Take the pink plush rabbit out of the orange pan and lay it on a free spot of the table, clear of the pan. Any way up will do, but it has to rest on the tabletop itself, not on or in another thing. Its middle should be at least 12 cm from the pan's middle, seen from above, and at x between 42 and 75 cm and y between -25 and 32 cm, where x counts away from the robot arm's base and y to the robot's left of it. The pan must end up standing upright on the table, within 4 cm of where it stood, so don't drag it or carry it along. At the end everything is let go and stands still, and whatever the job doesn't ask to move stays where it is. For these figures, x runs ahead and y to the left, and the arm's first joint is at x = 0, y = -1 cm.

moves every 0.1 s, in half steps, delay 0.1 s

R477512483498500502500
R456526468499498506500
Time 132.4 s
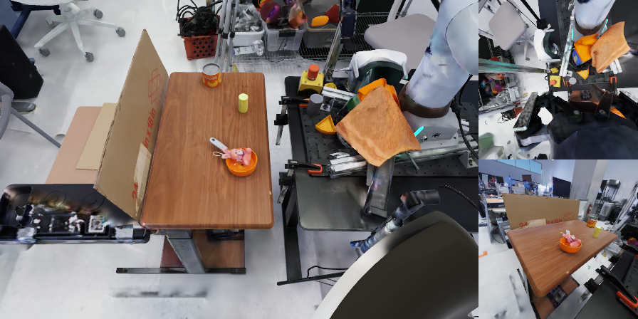C556 R567608419526595520488523404089e665518390

R456526468
R447532460
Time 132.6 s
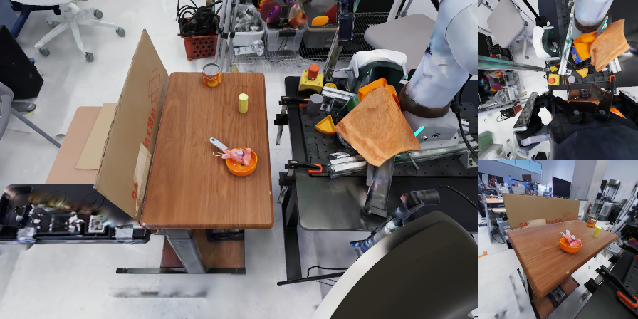C556 R564609417524595520489523403089e664517390

R440538453499502504500
R429540449497502507500
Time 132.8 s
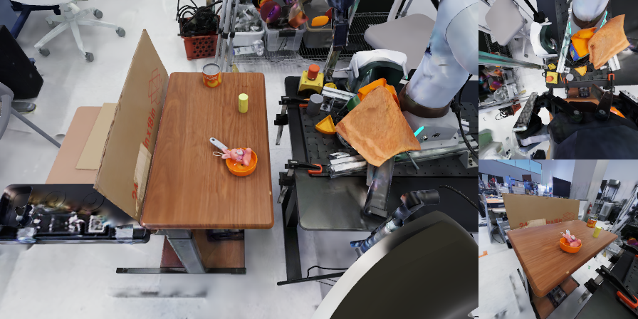C556 R561611415523595520490523403089e661516391

R422542444497502507500
R418540444497502507500
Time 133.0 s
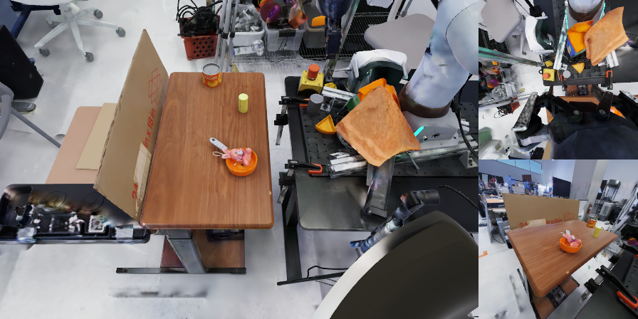C556 R557615411521596520490523403089e657514391

R418538444497502505500
R416540443497502505460
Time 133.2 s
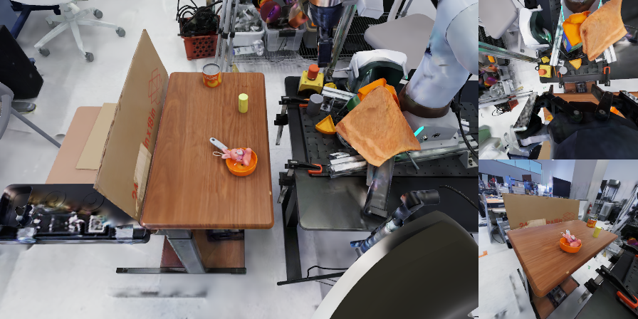C556 R552618407519596520491522403089e652512392

R414540443497502505460
R416542443497504505464
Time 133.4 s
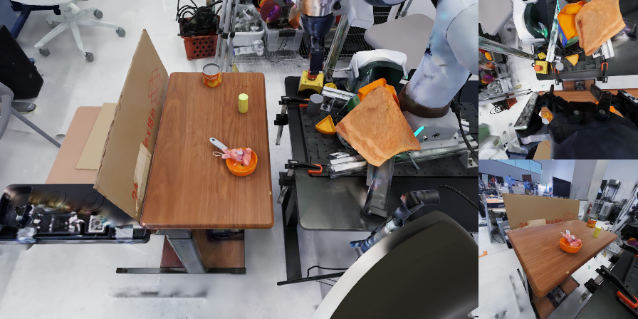C556 R547621404517596520491521403081e646510392

R416542443497504505473
R414544443497504505483
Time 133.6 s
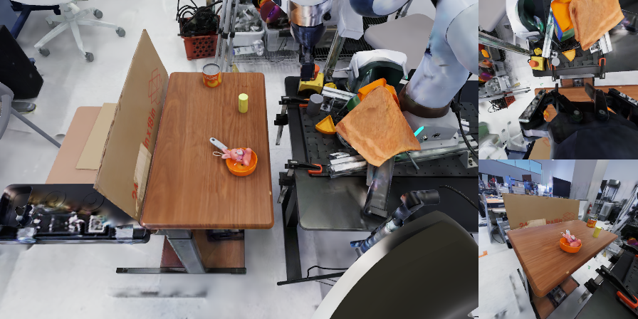C556 R542624400516597519491521403062e640509392

R416544443497502505492
R416546443497502505500
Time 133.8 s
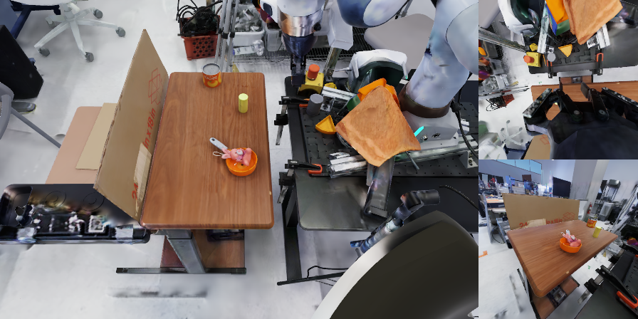C556 R537627396515597519491520403049e633508393

R414546443497502507500
R415546447499502506500
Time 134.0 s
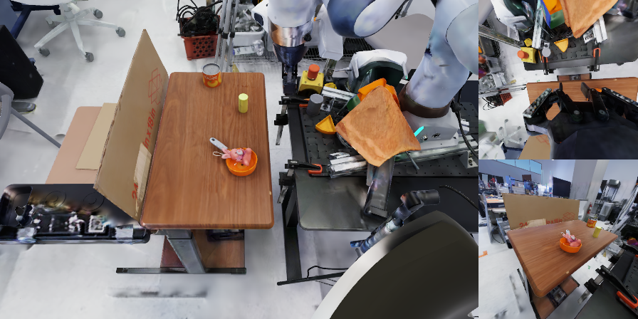C556 R531631392513597518491519402049e627508393

R415546449499502506500
R413548451
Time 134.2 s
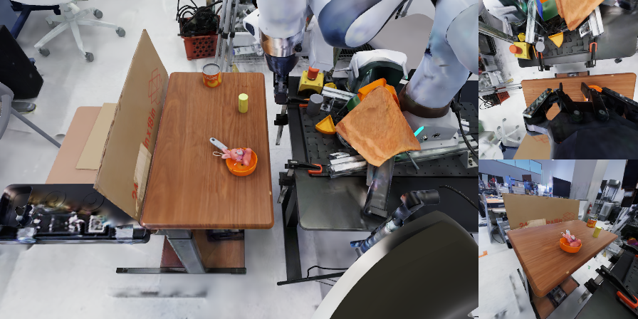C556 R526634388512598517491518402049e620508393

R413548453501500506500
R412550453501500506500
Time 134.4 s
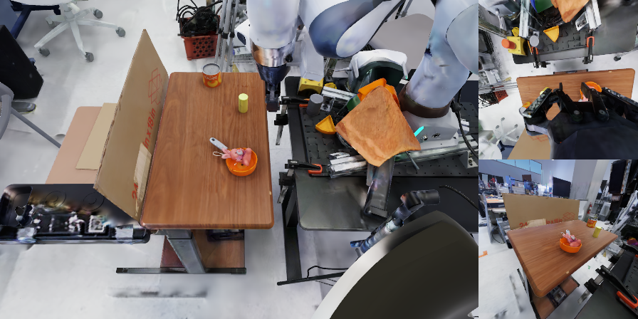C556 R521637384511598517491518402049e614509393

R411552451501500508500
R413552453501500508500
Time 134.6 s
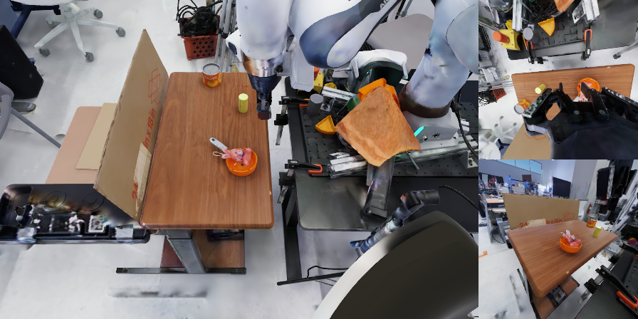C556 R516641381509598517491517402049e607511393

R414554455499500506500
R420552458499502506500
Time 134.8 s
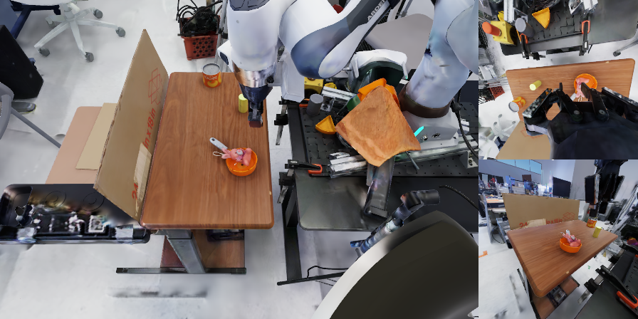C556 R511645378507598517492517402049e601512393

R426546465499502506500
R434538470
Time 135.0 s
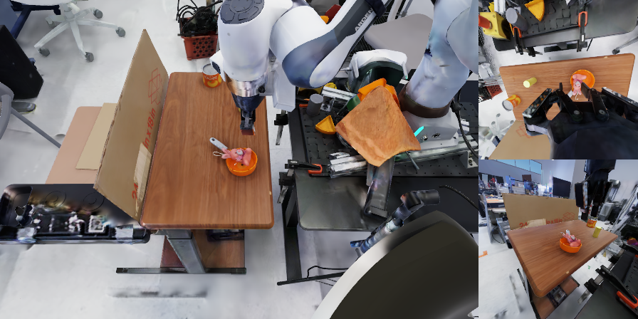C556 R507648375506599516492516402049e595515392

R448528478
R455522483501502506500
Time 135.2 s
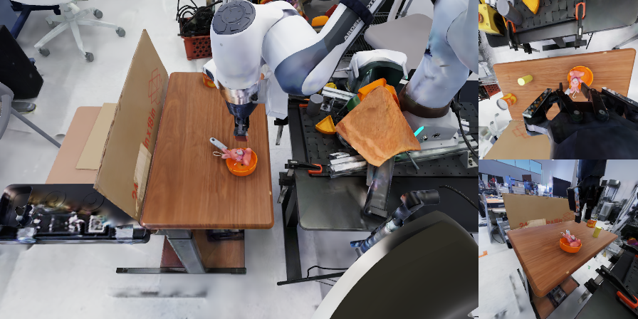C556 R503652373506599515492516402049e591517392

R459518486501500506500
R464514488501500506500
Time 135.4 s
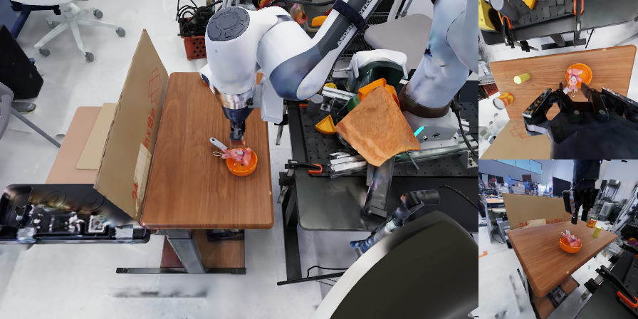C556 R501653371505599515492516402049e588518392

R468512489503500506500
R468512491503502506500
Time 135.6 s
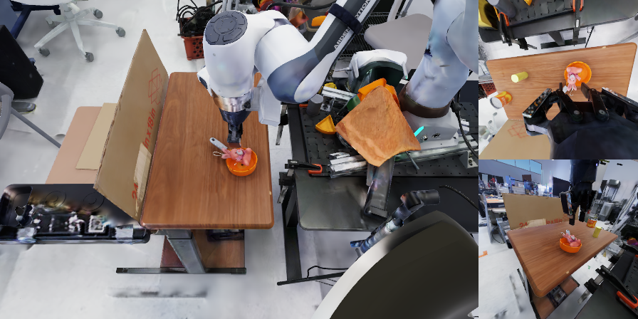C556 R500654370505599515492515401049e587519392

R470512493501502506500
R470512493501502506500
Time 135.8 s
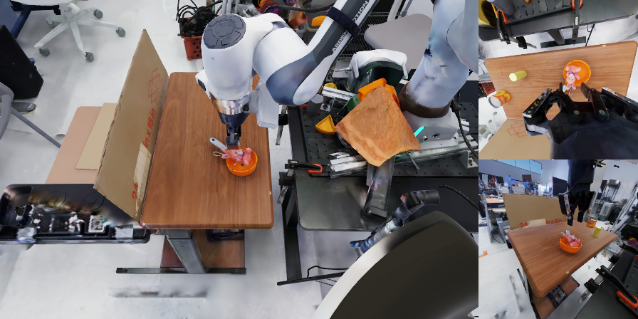C556 R498655370504599515492516402049e585519392

R471510497501502506500
R475508498
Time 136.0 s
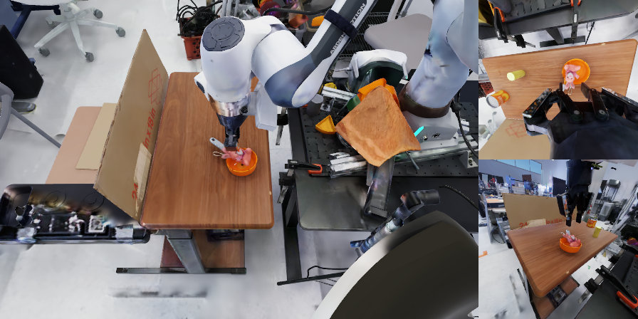C556 R498656369504599515492515401049e584520392

R480504499
R482502501
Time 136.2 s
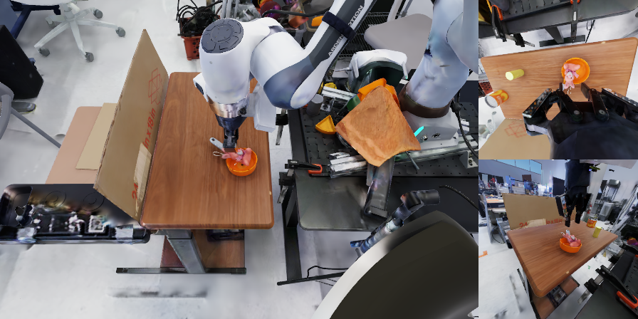C556 R497657369503599515492515401049e584521392

R484500501
R484498503
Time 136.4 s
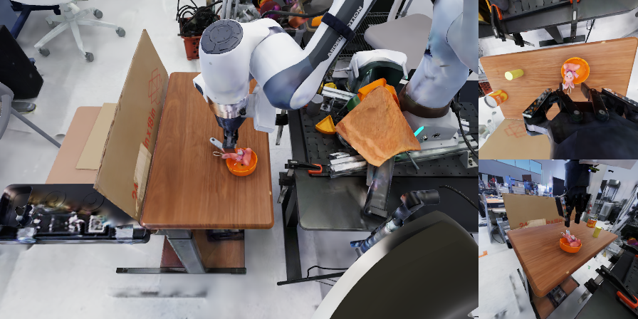C556 R497657369503599515492515401049e583521392

R484498503
R486500502
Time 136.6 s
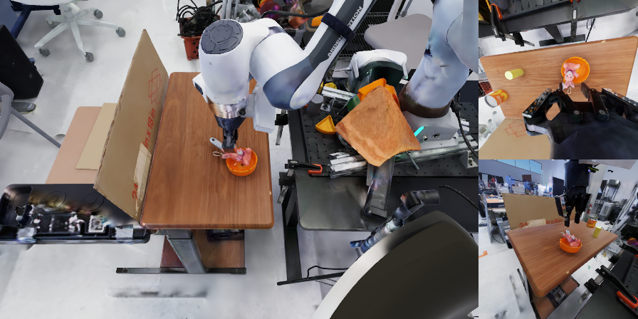C556 R496657369503599515492515401049e583521392

R492500501
R496502501
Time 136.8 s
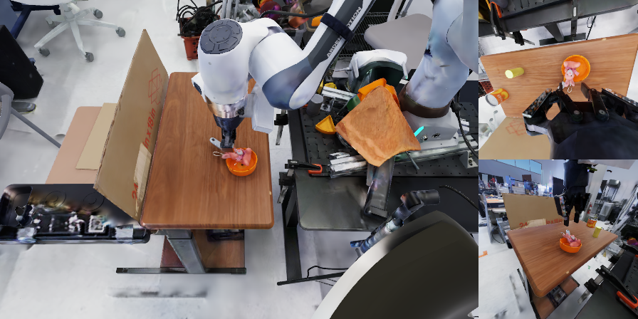C556 R495657369502599515491516402049e583521392

hold
hold
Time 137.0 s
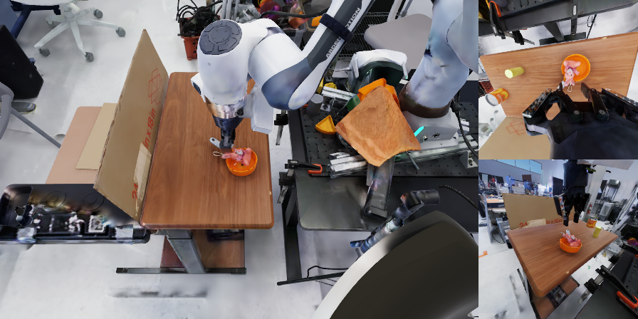C556 R495657369502599516491516402049e583521391

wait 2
R502526502500496500500
R502546502
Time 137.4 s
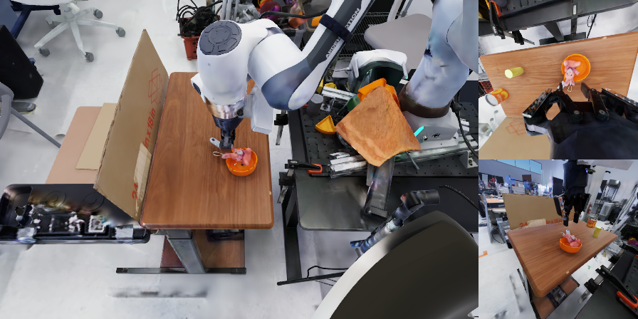C556 R495657369501599516491516402049e582521391

R505558503500494500500
R507562503
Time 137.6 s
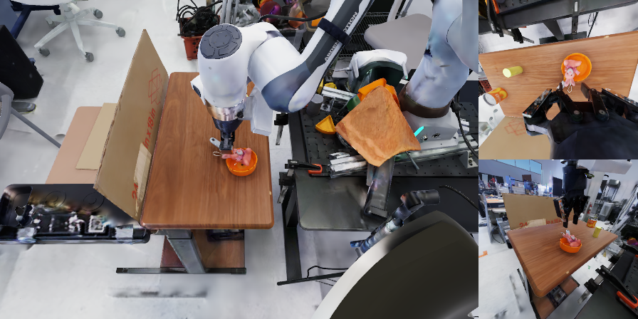C556 R494660369501599516492516402049e581522391

R507554505
R507544505
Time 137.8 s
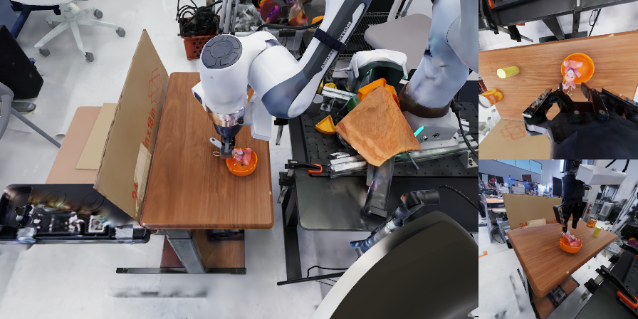C556 R494665369501599516494516401049e578524391

R505532505
R505524505
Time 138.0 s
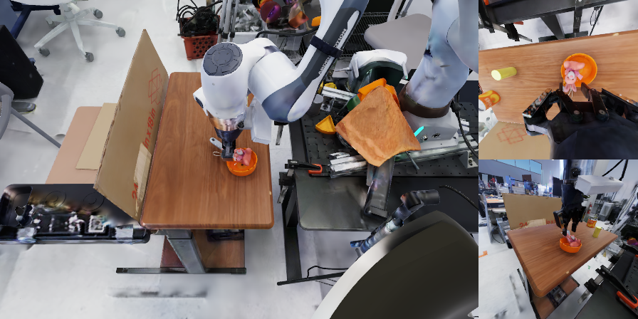C556 R495668370501599516494516401049e576526391

R503518504
R503516504
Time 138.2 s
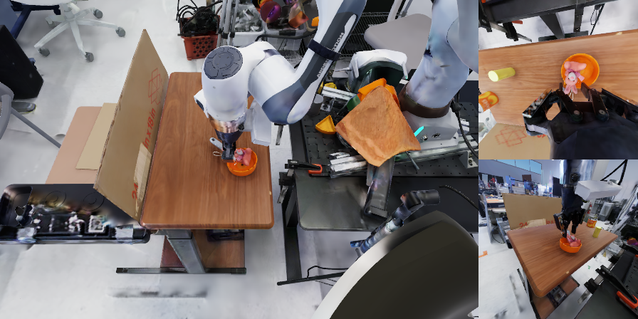C556 R495670370501599516494516401049e575526391

R503516504
R503518504
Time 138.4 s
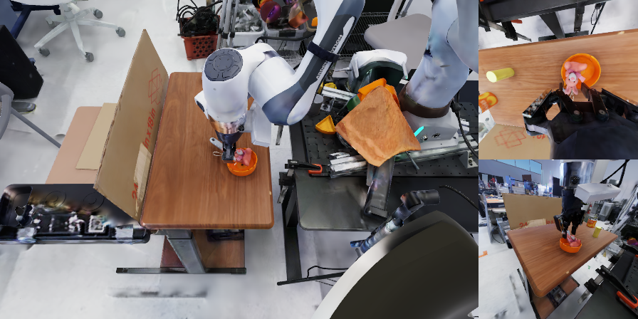C556 R495671370501599516494516401049e575527391

R502516502
R502510502
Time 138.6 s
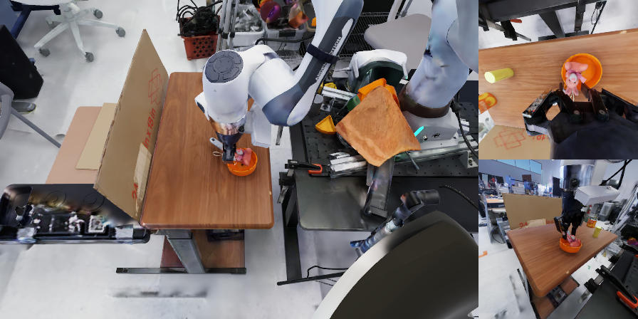C556 R495673371501599516494516401049e574528391

R502504500
hold
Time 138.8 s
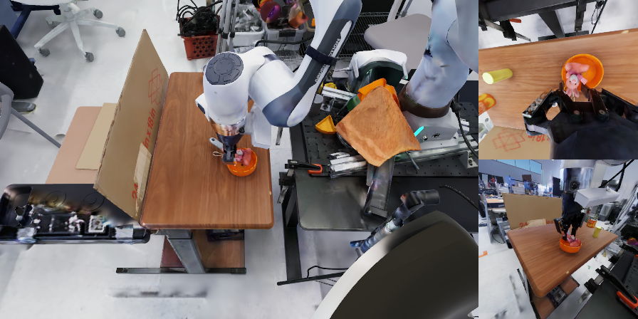C556 R495674371501599516494516401049e574528391

hold
hold
R500500500500500500460
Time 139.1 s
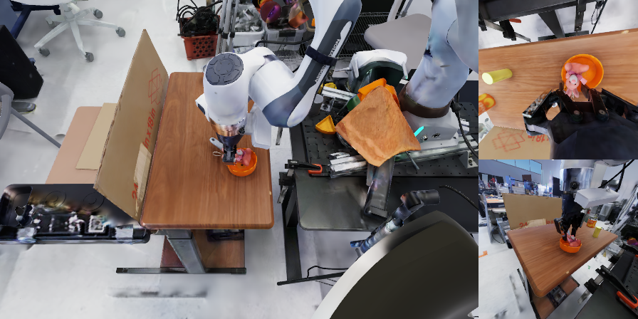C556 R495674371501599516494516401049e574528391

R500500502500500500460
R500500502500500500460
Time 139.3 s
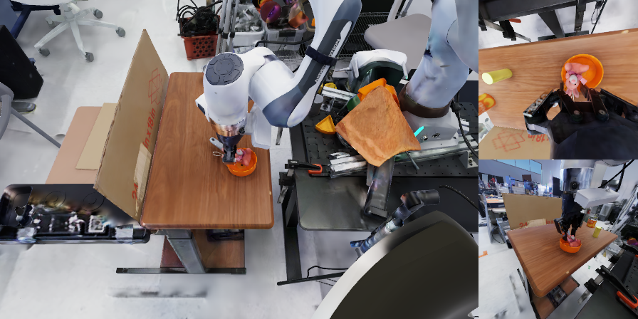C556 R495674371501599516494516401041e574528391

R500500502500500500464
R500500500500500500474
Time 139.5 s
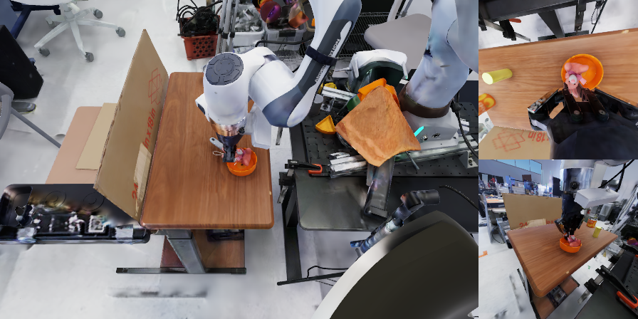C556 R495674371501599516494516401024e574528391

R502500500500500500478
R502500500500500500478
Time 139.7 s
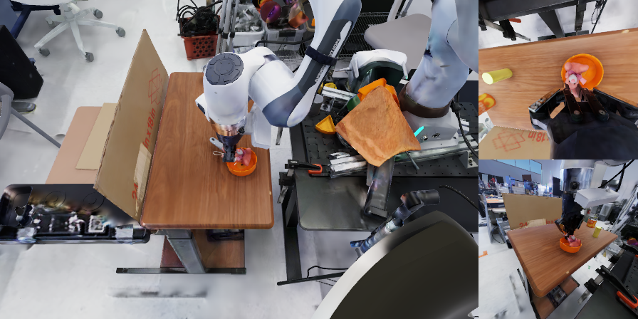C556 R495674371501599516494516401022e574528391

R502500500500500500478
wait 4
R502466500
R502434500
R497396494
R498366488
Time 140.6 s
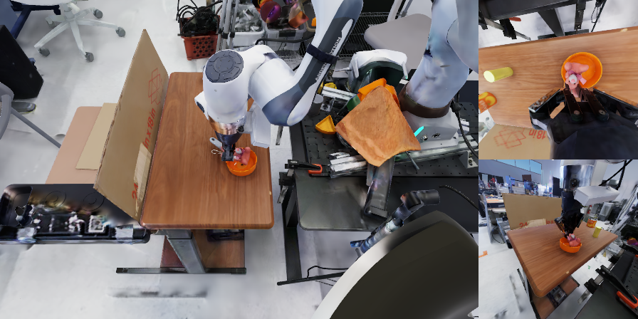C556 R494671370499599516493516401022e575527391

R507390491
R512426496499498492490
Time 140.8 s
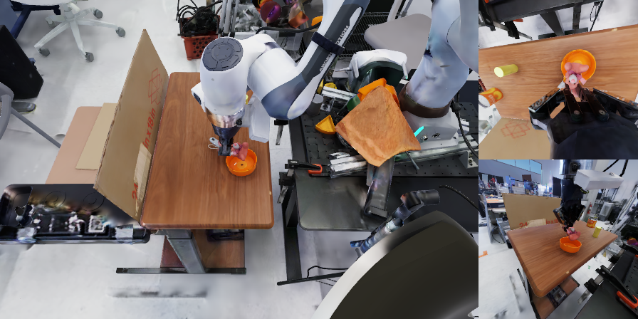C556 R492662369498599516492516402022e579524391

R516464501499498492490
R519488503498496490490
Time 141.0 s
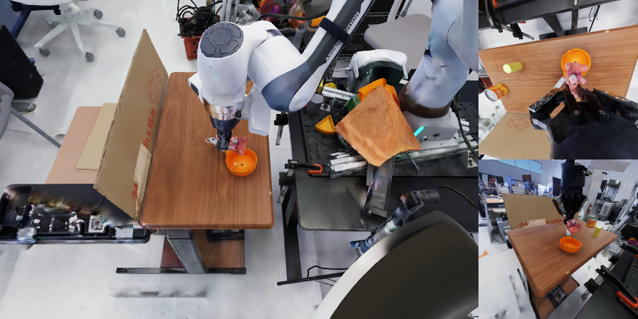C556 R492656369497599517492517402022e582521391

R519496503498496490490
R519496503496496490490
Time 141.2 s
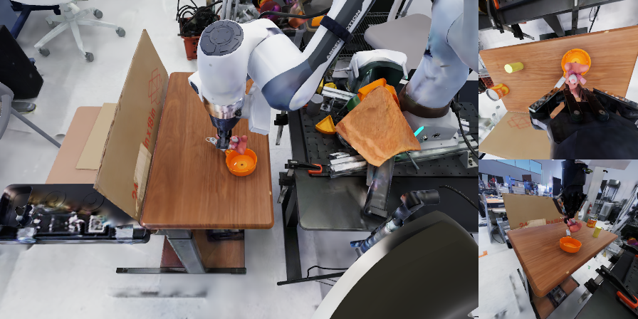C556 R492656369498599517492517402022e583521391

R512494502497498492490
R508494501
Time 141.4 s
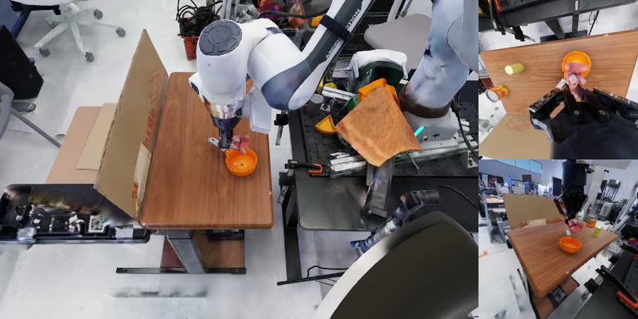C556 R493656369500599516493516402022e583521391

R504492499
R500492498
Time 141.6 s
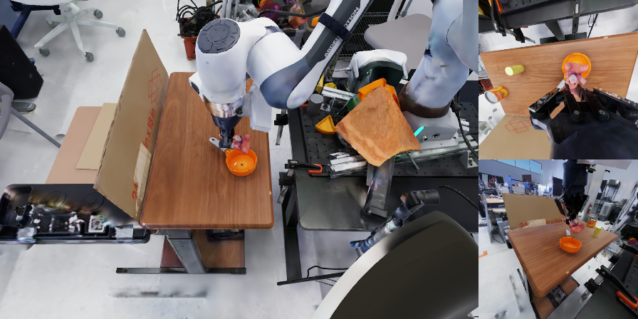C556 R494656369501599516493516401022e583521392

R498494498
R498496500
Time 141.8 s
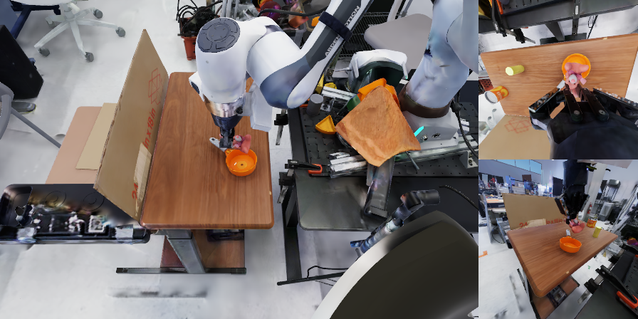C556 R494656369502599516494516401022e583521392

hold
hold
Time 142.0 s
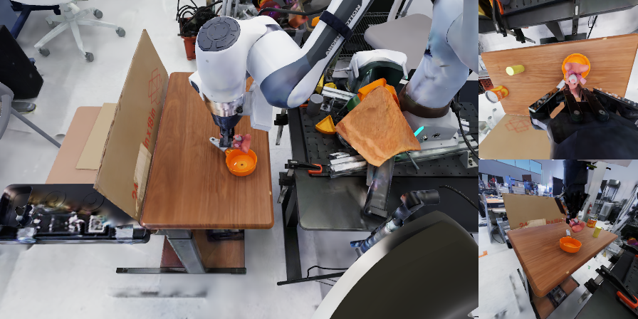C556 R494655369501599516494516401022e583521392

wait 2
R480496477496500501490
R462492453492500501490
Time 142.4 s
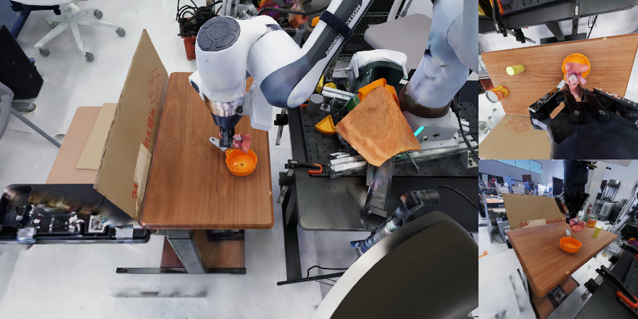C556 R494655369501599515494516401022e583521392

R457492446490500502490
R448498431490500500490
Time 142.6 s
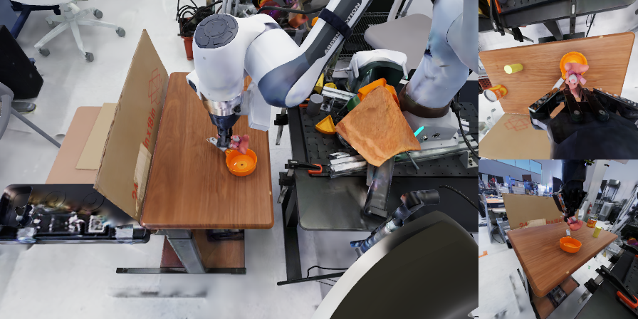C556 R492653366501599514493514401022e583521391

R444508426490498500490
R436514417489498498490
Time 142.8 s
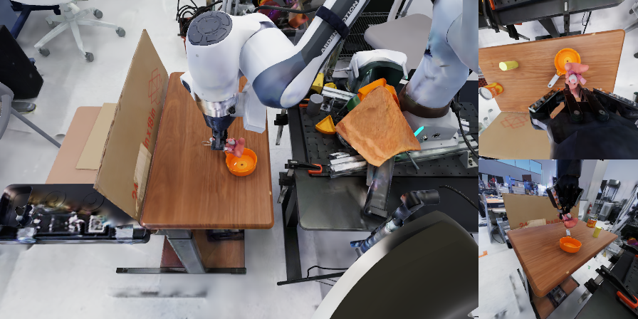C556 R489652362500599511493511401022e582522391

R431528414489498498490
R430538414488500498490
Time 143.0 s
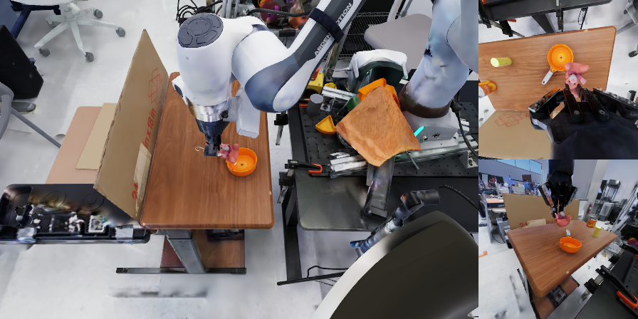C556 R485651356500600508494508401022e579524390

R430548416488500498490
R438568427489500498490
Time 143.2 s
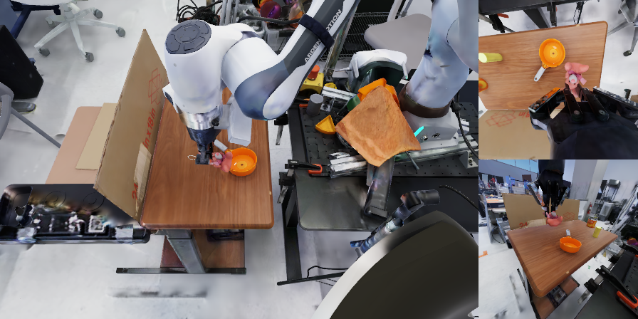C556 R481652350500600505494505400022e575527389

R445582438492500499490
R455586448
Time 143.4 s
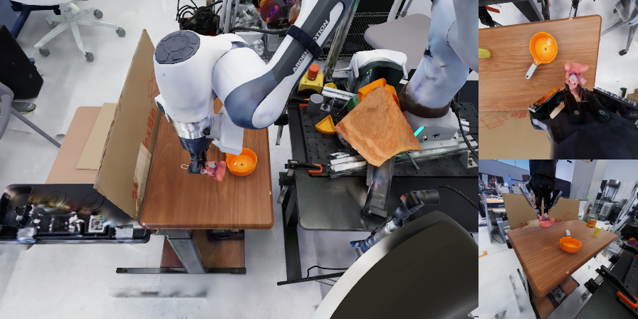C556 R477656346500600503494503400022e571531388

R461578458
R467570469
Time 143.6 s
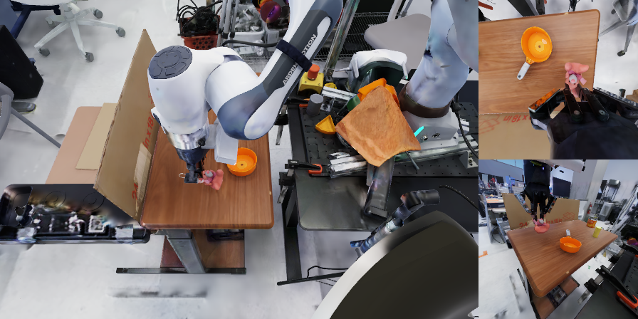C556 R476661343502600501494501400022e567535387

R470562478
R473556486
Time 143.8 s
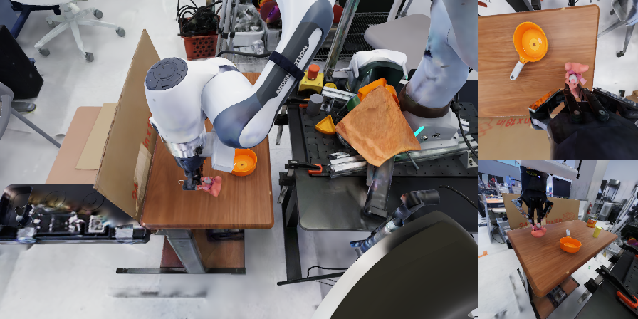C556 R475665341503600500495500400022e565538386

R476550490501502506490
R476544492501502506490
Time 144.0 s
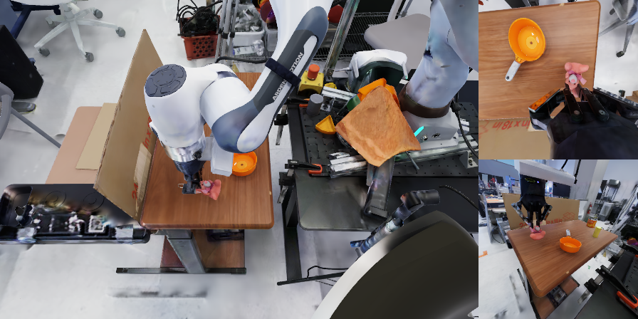C556 R474667340503600500494500400022e563540386

R478542491501502506490
R478536491501502508490
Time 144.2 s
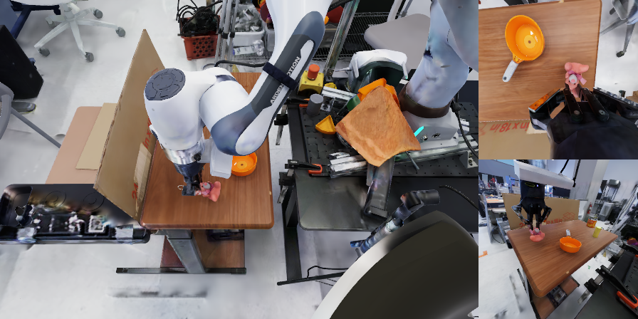C556 R474669340504600500494500400022e562541386

R481536493501502508490
R483536493503500508490
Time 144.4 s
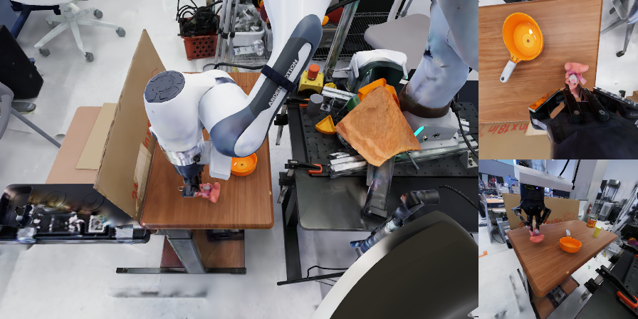C556 R474670340503600499494499400022e562542386

R483534495503500508490
R483530495503500508490
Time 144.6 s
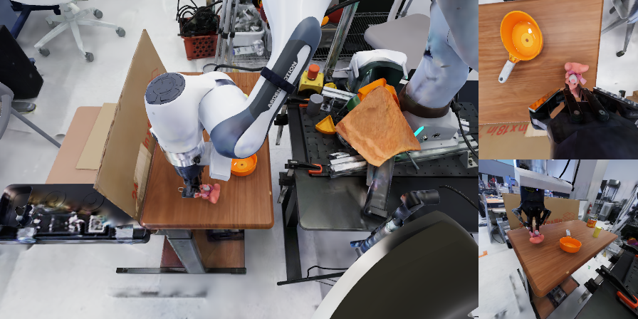C556 R474672340503600499494499400022e561542385

R483526495503502508490
R483524495503502508536
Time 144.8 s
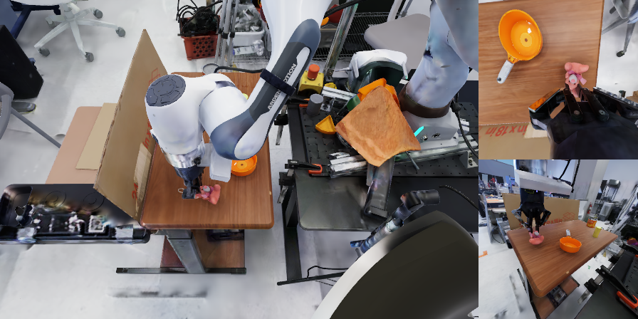C556 R474672340504600499494499400022e561543385

R483522497503502508536
R485520496503502506536
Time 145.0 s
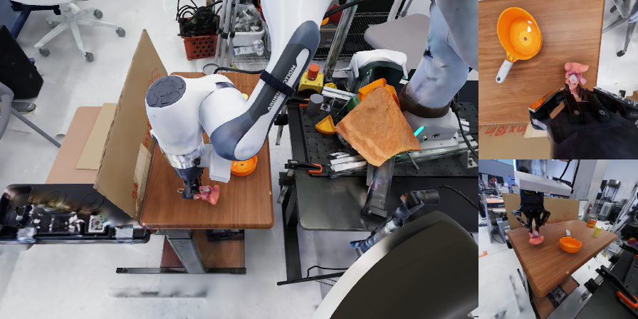C556 R473673340502600499494499400027e561543385

R491514497503502504527
R494508499500502502518
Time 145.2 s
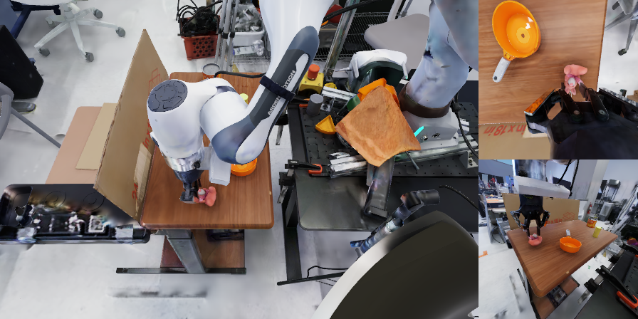C556 R472675339501600500494500400044e560544384

R496500501500502502509
hold
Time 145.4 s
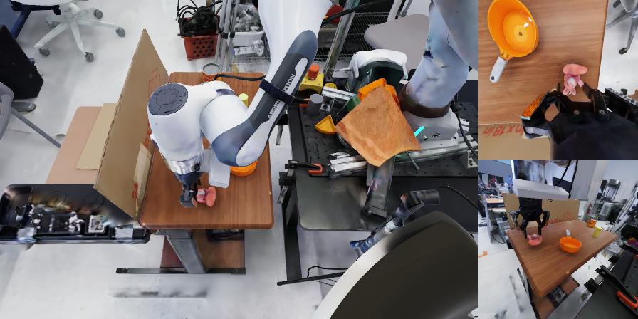C556 R471676339500600500494500400058e560545384

R500496502
R502496502
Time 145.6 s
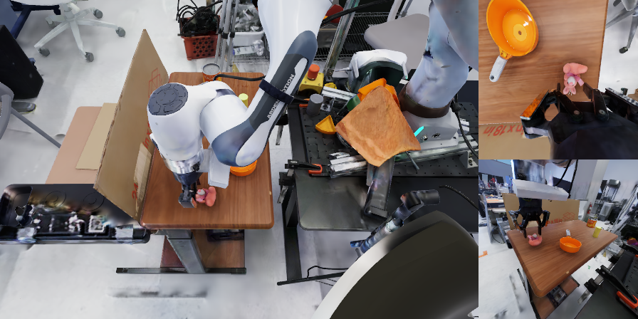C556 R471676339500600500493500400058e560545384

R504498501
R504498501
R504498501
R504498501
R504498501
R504498501
R504498501
R504498501
R504498501
R504498501
R504498501
R504498501
R504498501
R502496500
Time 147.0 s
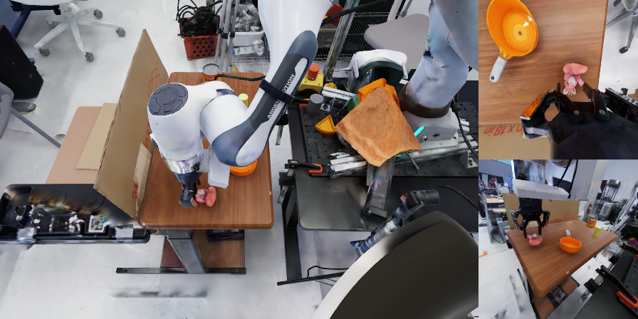C556 R471675339500600500493500400058e560545384

hold
hold
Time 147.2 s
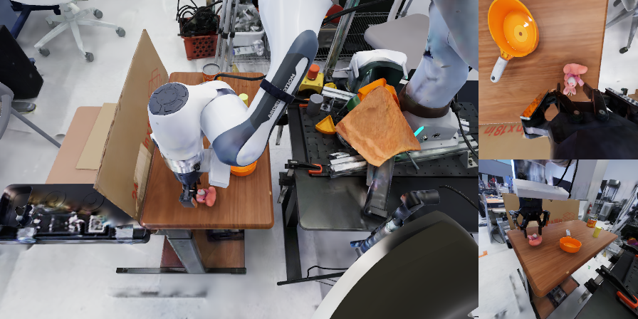C556 R471675339500600500493500400058e560545384

hold
hold
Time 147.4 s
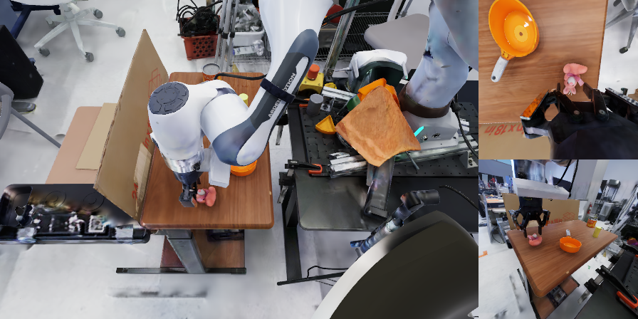C556 R471675339500600500493500400058e560544384

hold
R500464500
R500426500
R502386500
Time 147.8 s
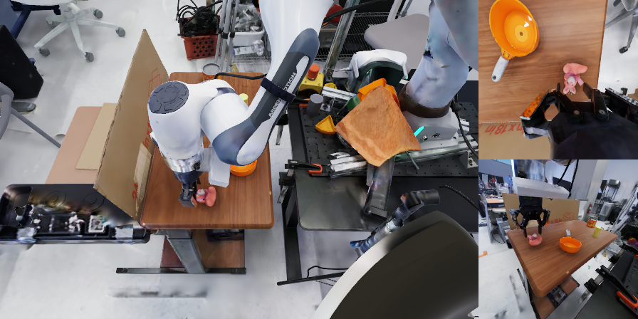C556 R471673339499600500493500400058e561544384

R508362501
R516394501499500494500
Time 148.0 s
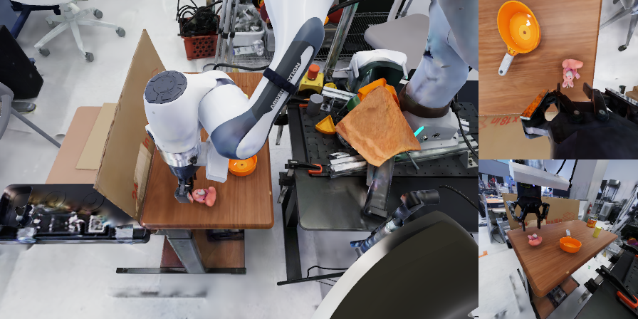C556 R469666339497600501493501400058e563540384

R519436503499500492500
R521478503499498492500
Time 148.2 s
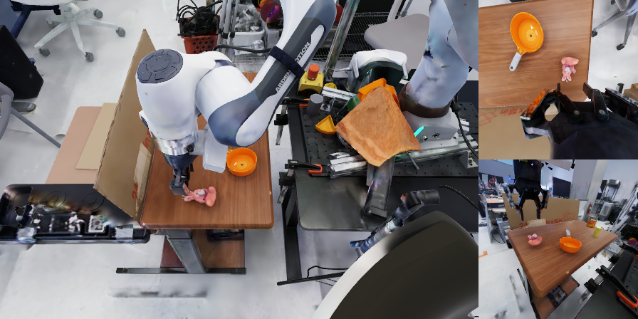C556 R469656339496600501493501400058e566536385

R518502501496498490500
R516510499496498490500
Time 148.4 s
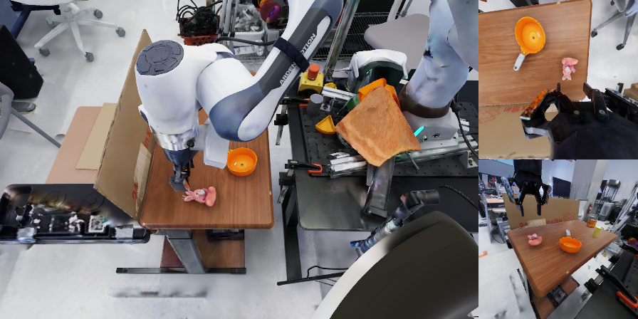C556 R470654339496600502493502400058e568535385

R512506498497498492500
R506502497497498494500
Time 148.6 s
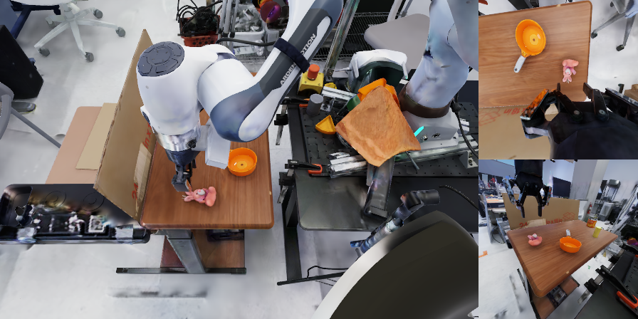C556 R471655339498600502492501400058e568535385

R501500496497496496500
hold
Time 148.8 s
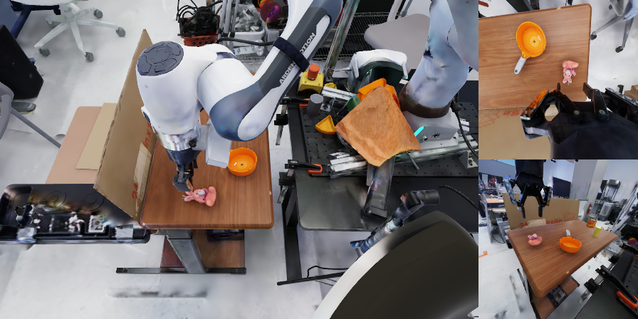C556 R472655339499600501493501400058e568535385

R495500497
R494500499
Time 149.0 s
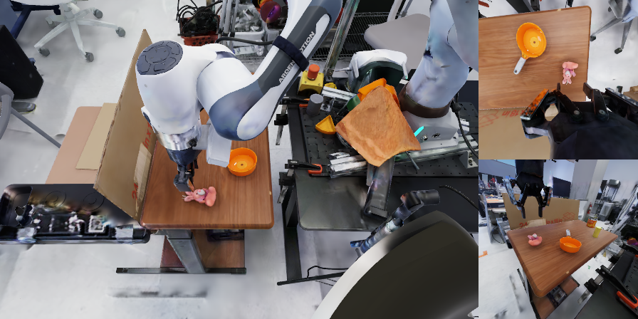C556 R472655339500600500494500400058e567535385

R494500499
R494500499
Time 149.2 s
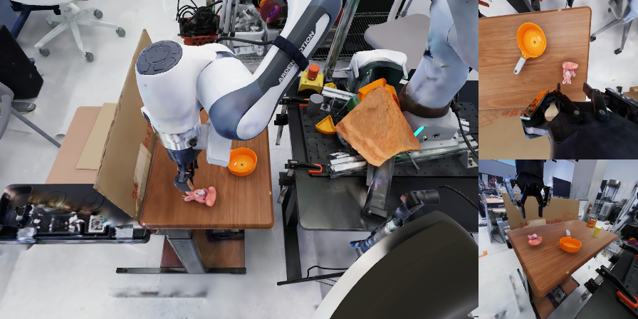C556 R472655339500600500494500400058e567535386

R496502499
R496502499
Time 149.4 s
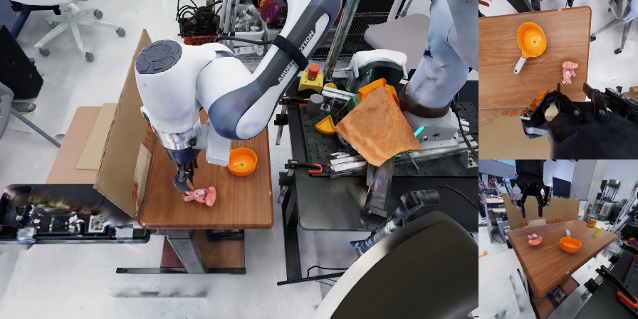C556 R472655339500600500494500400058e567535386

R498502498
hold
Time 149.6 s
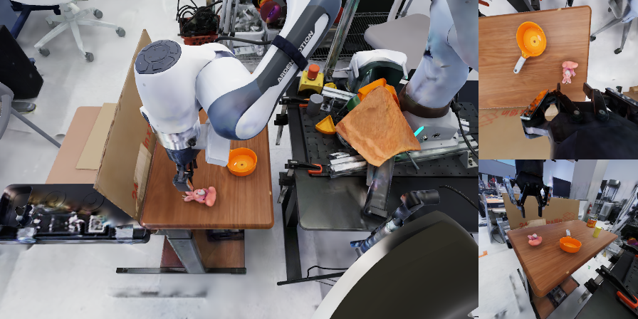C556 R472655339500600500494500400058e567535385

hold
hold
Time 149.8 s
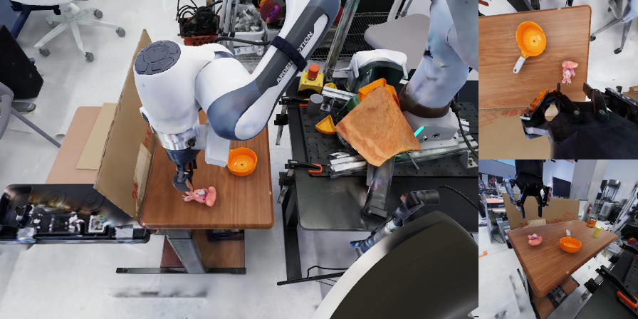C556 R471655339500600500494500400058e567535385

hold
hold
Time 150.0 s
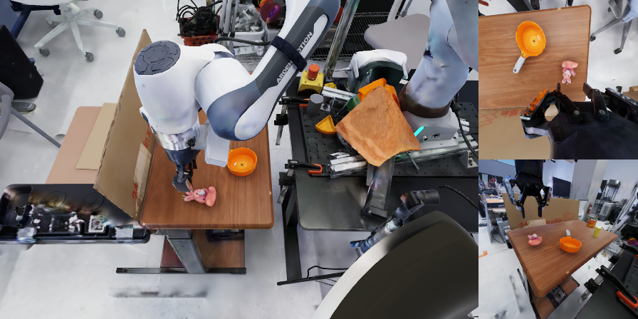C556 R471655339500600500494500400058e567535385

hold
hold
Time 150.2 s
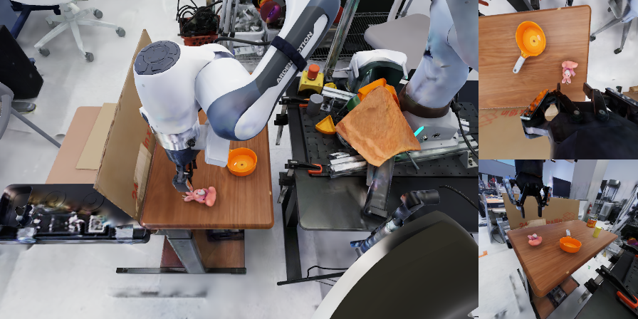C556 R471655339500600500494500400058e567535385

hold
hold
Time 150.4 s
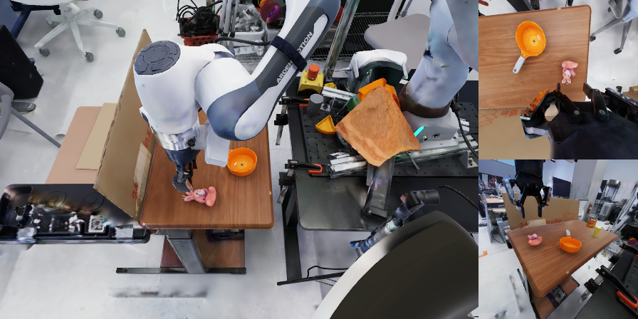C556 R471655339500600500494500400058e567535385

hold
hold
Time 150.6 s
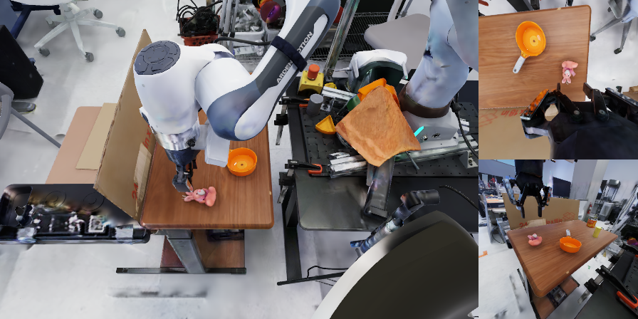C556 R471655339500600500494500400058e567535385

hold
hold
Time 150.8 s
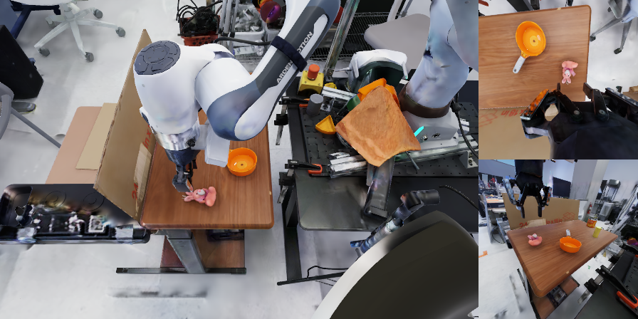C556 R471655339500600500494500400058e567535385

done
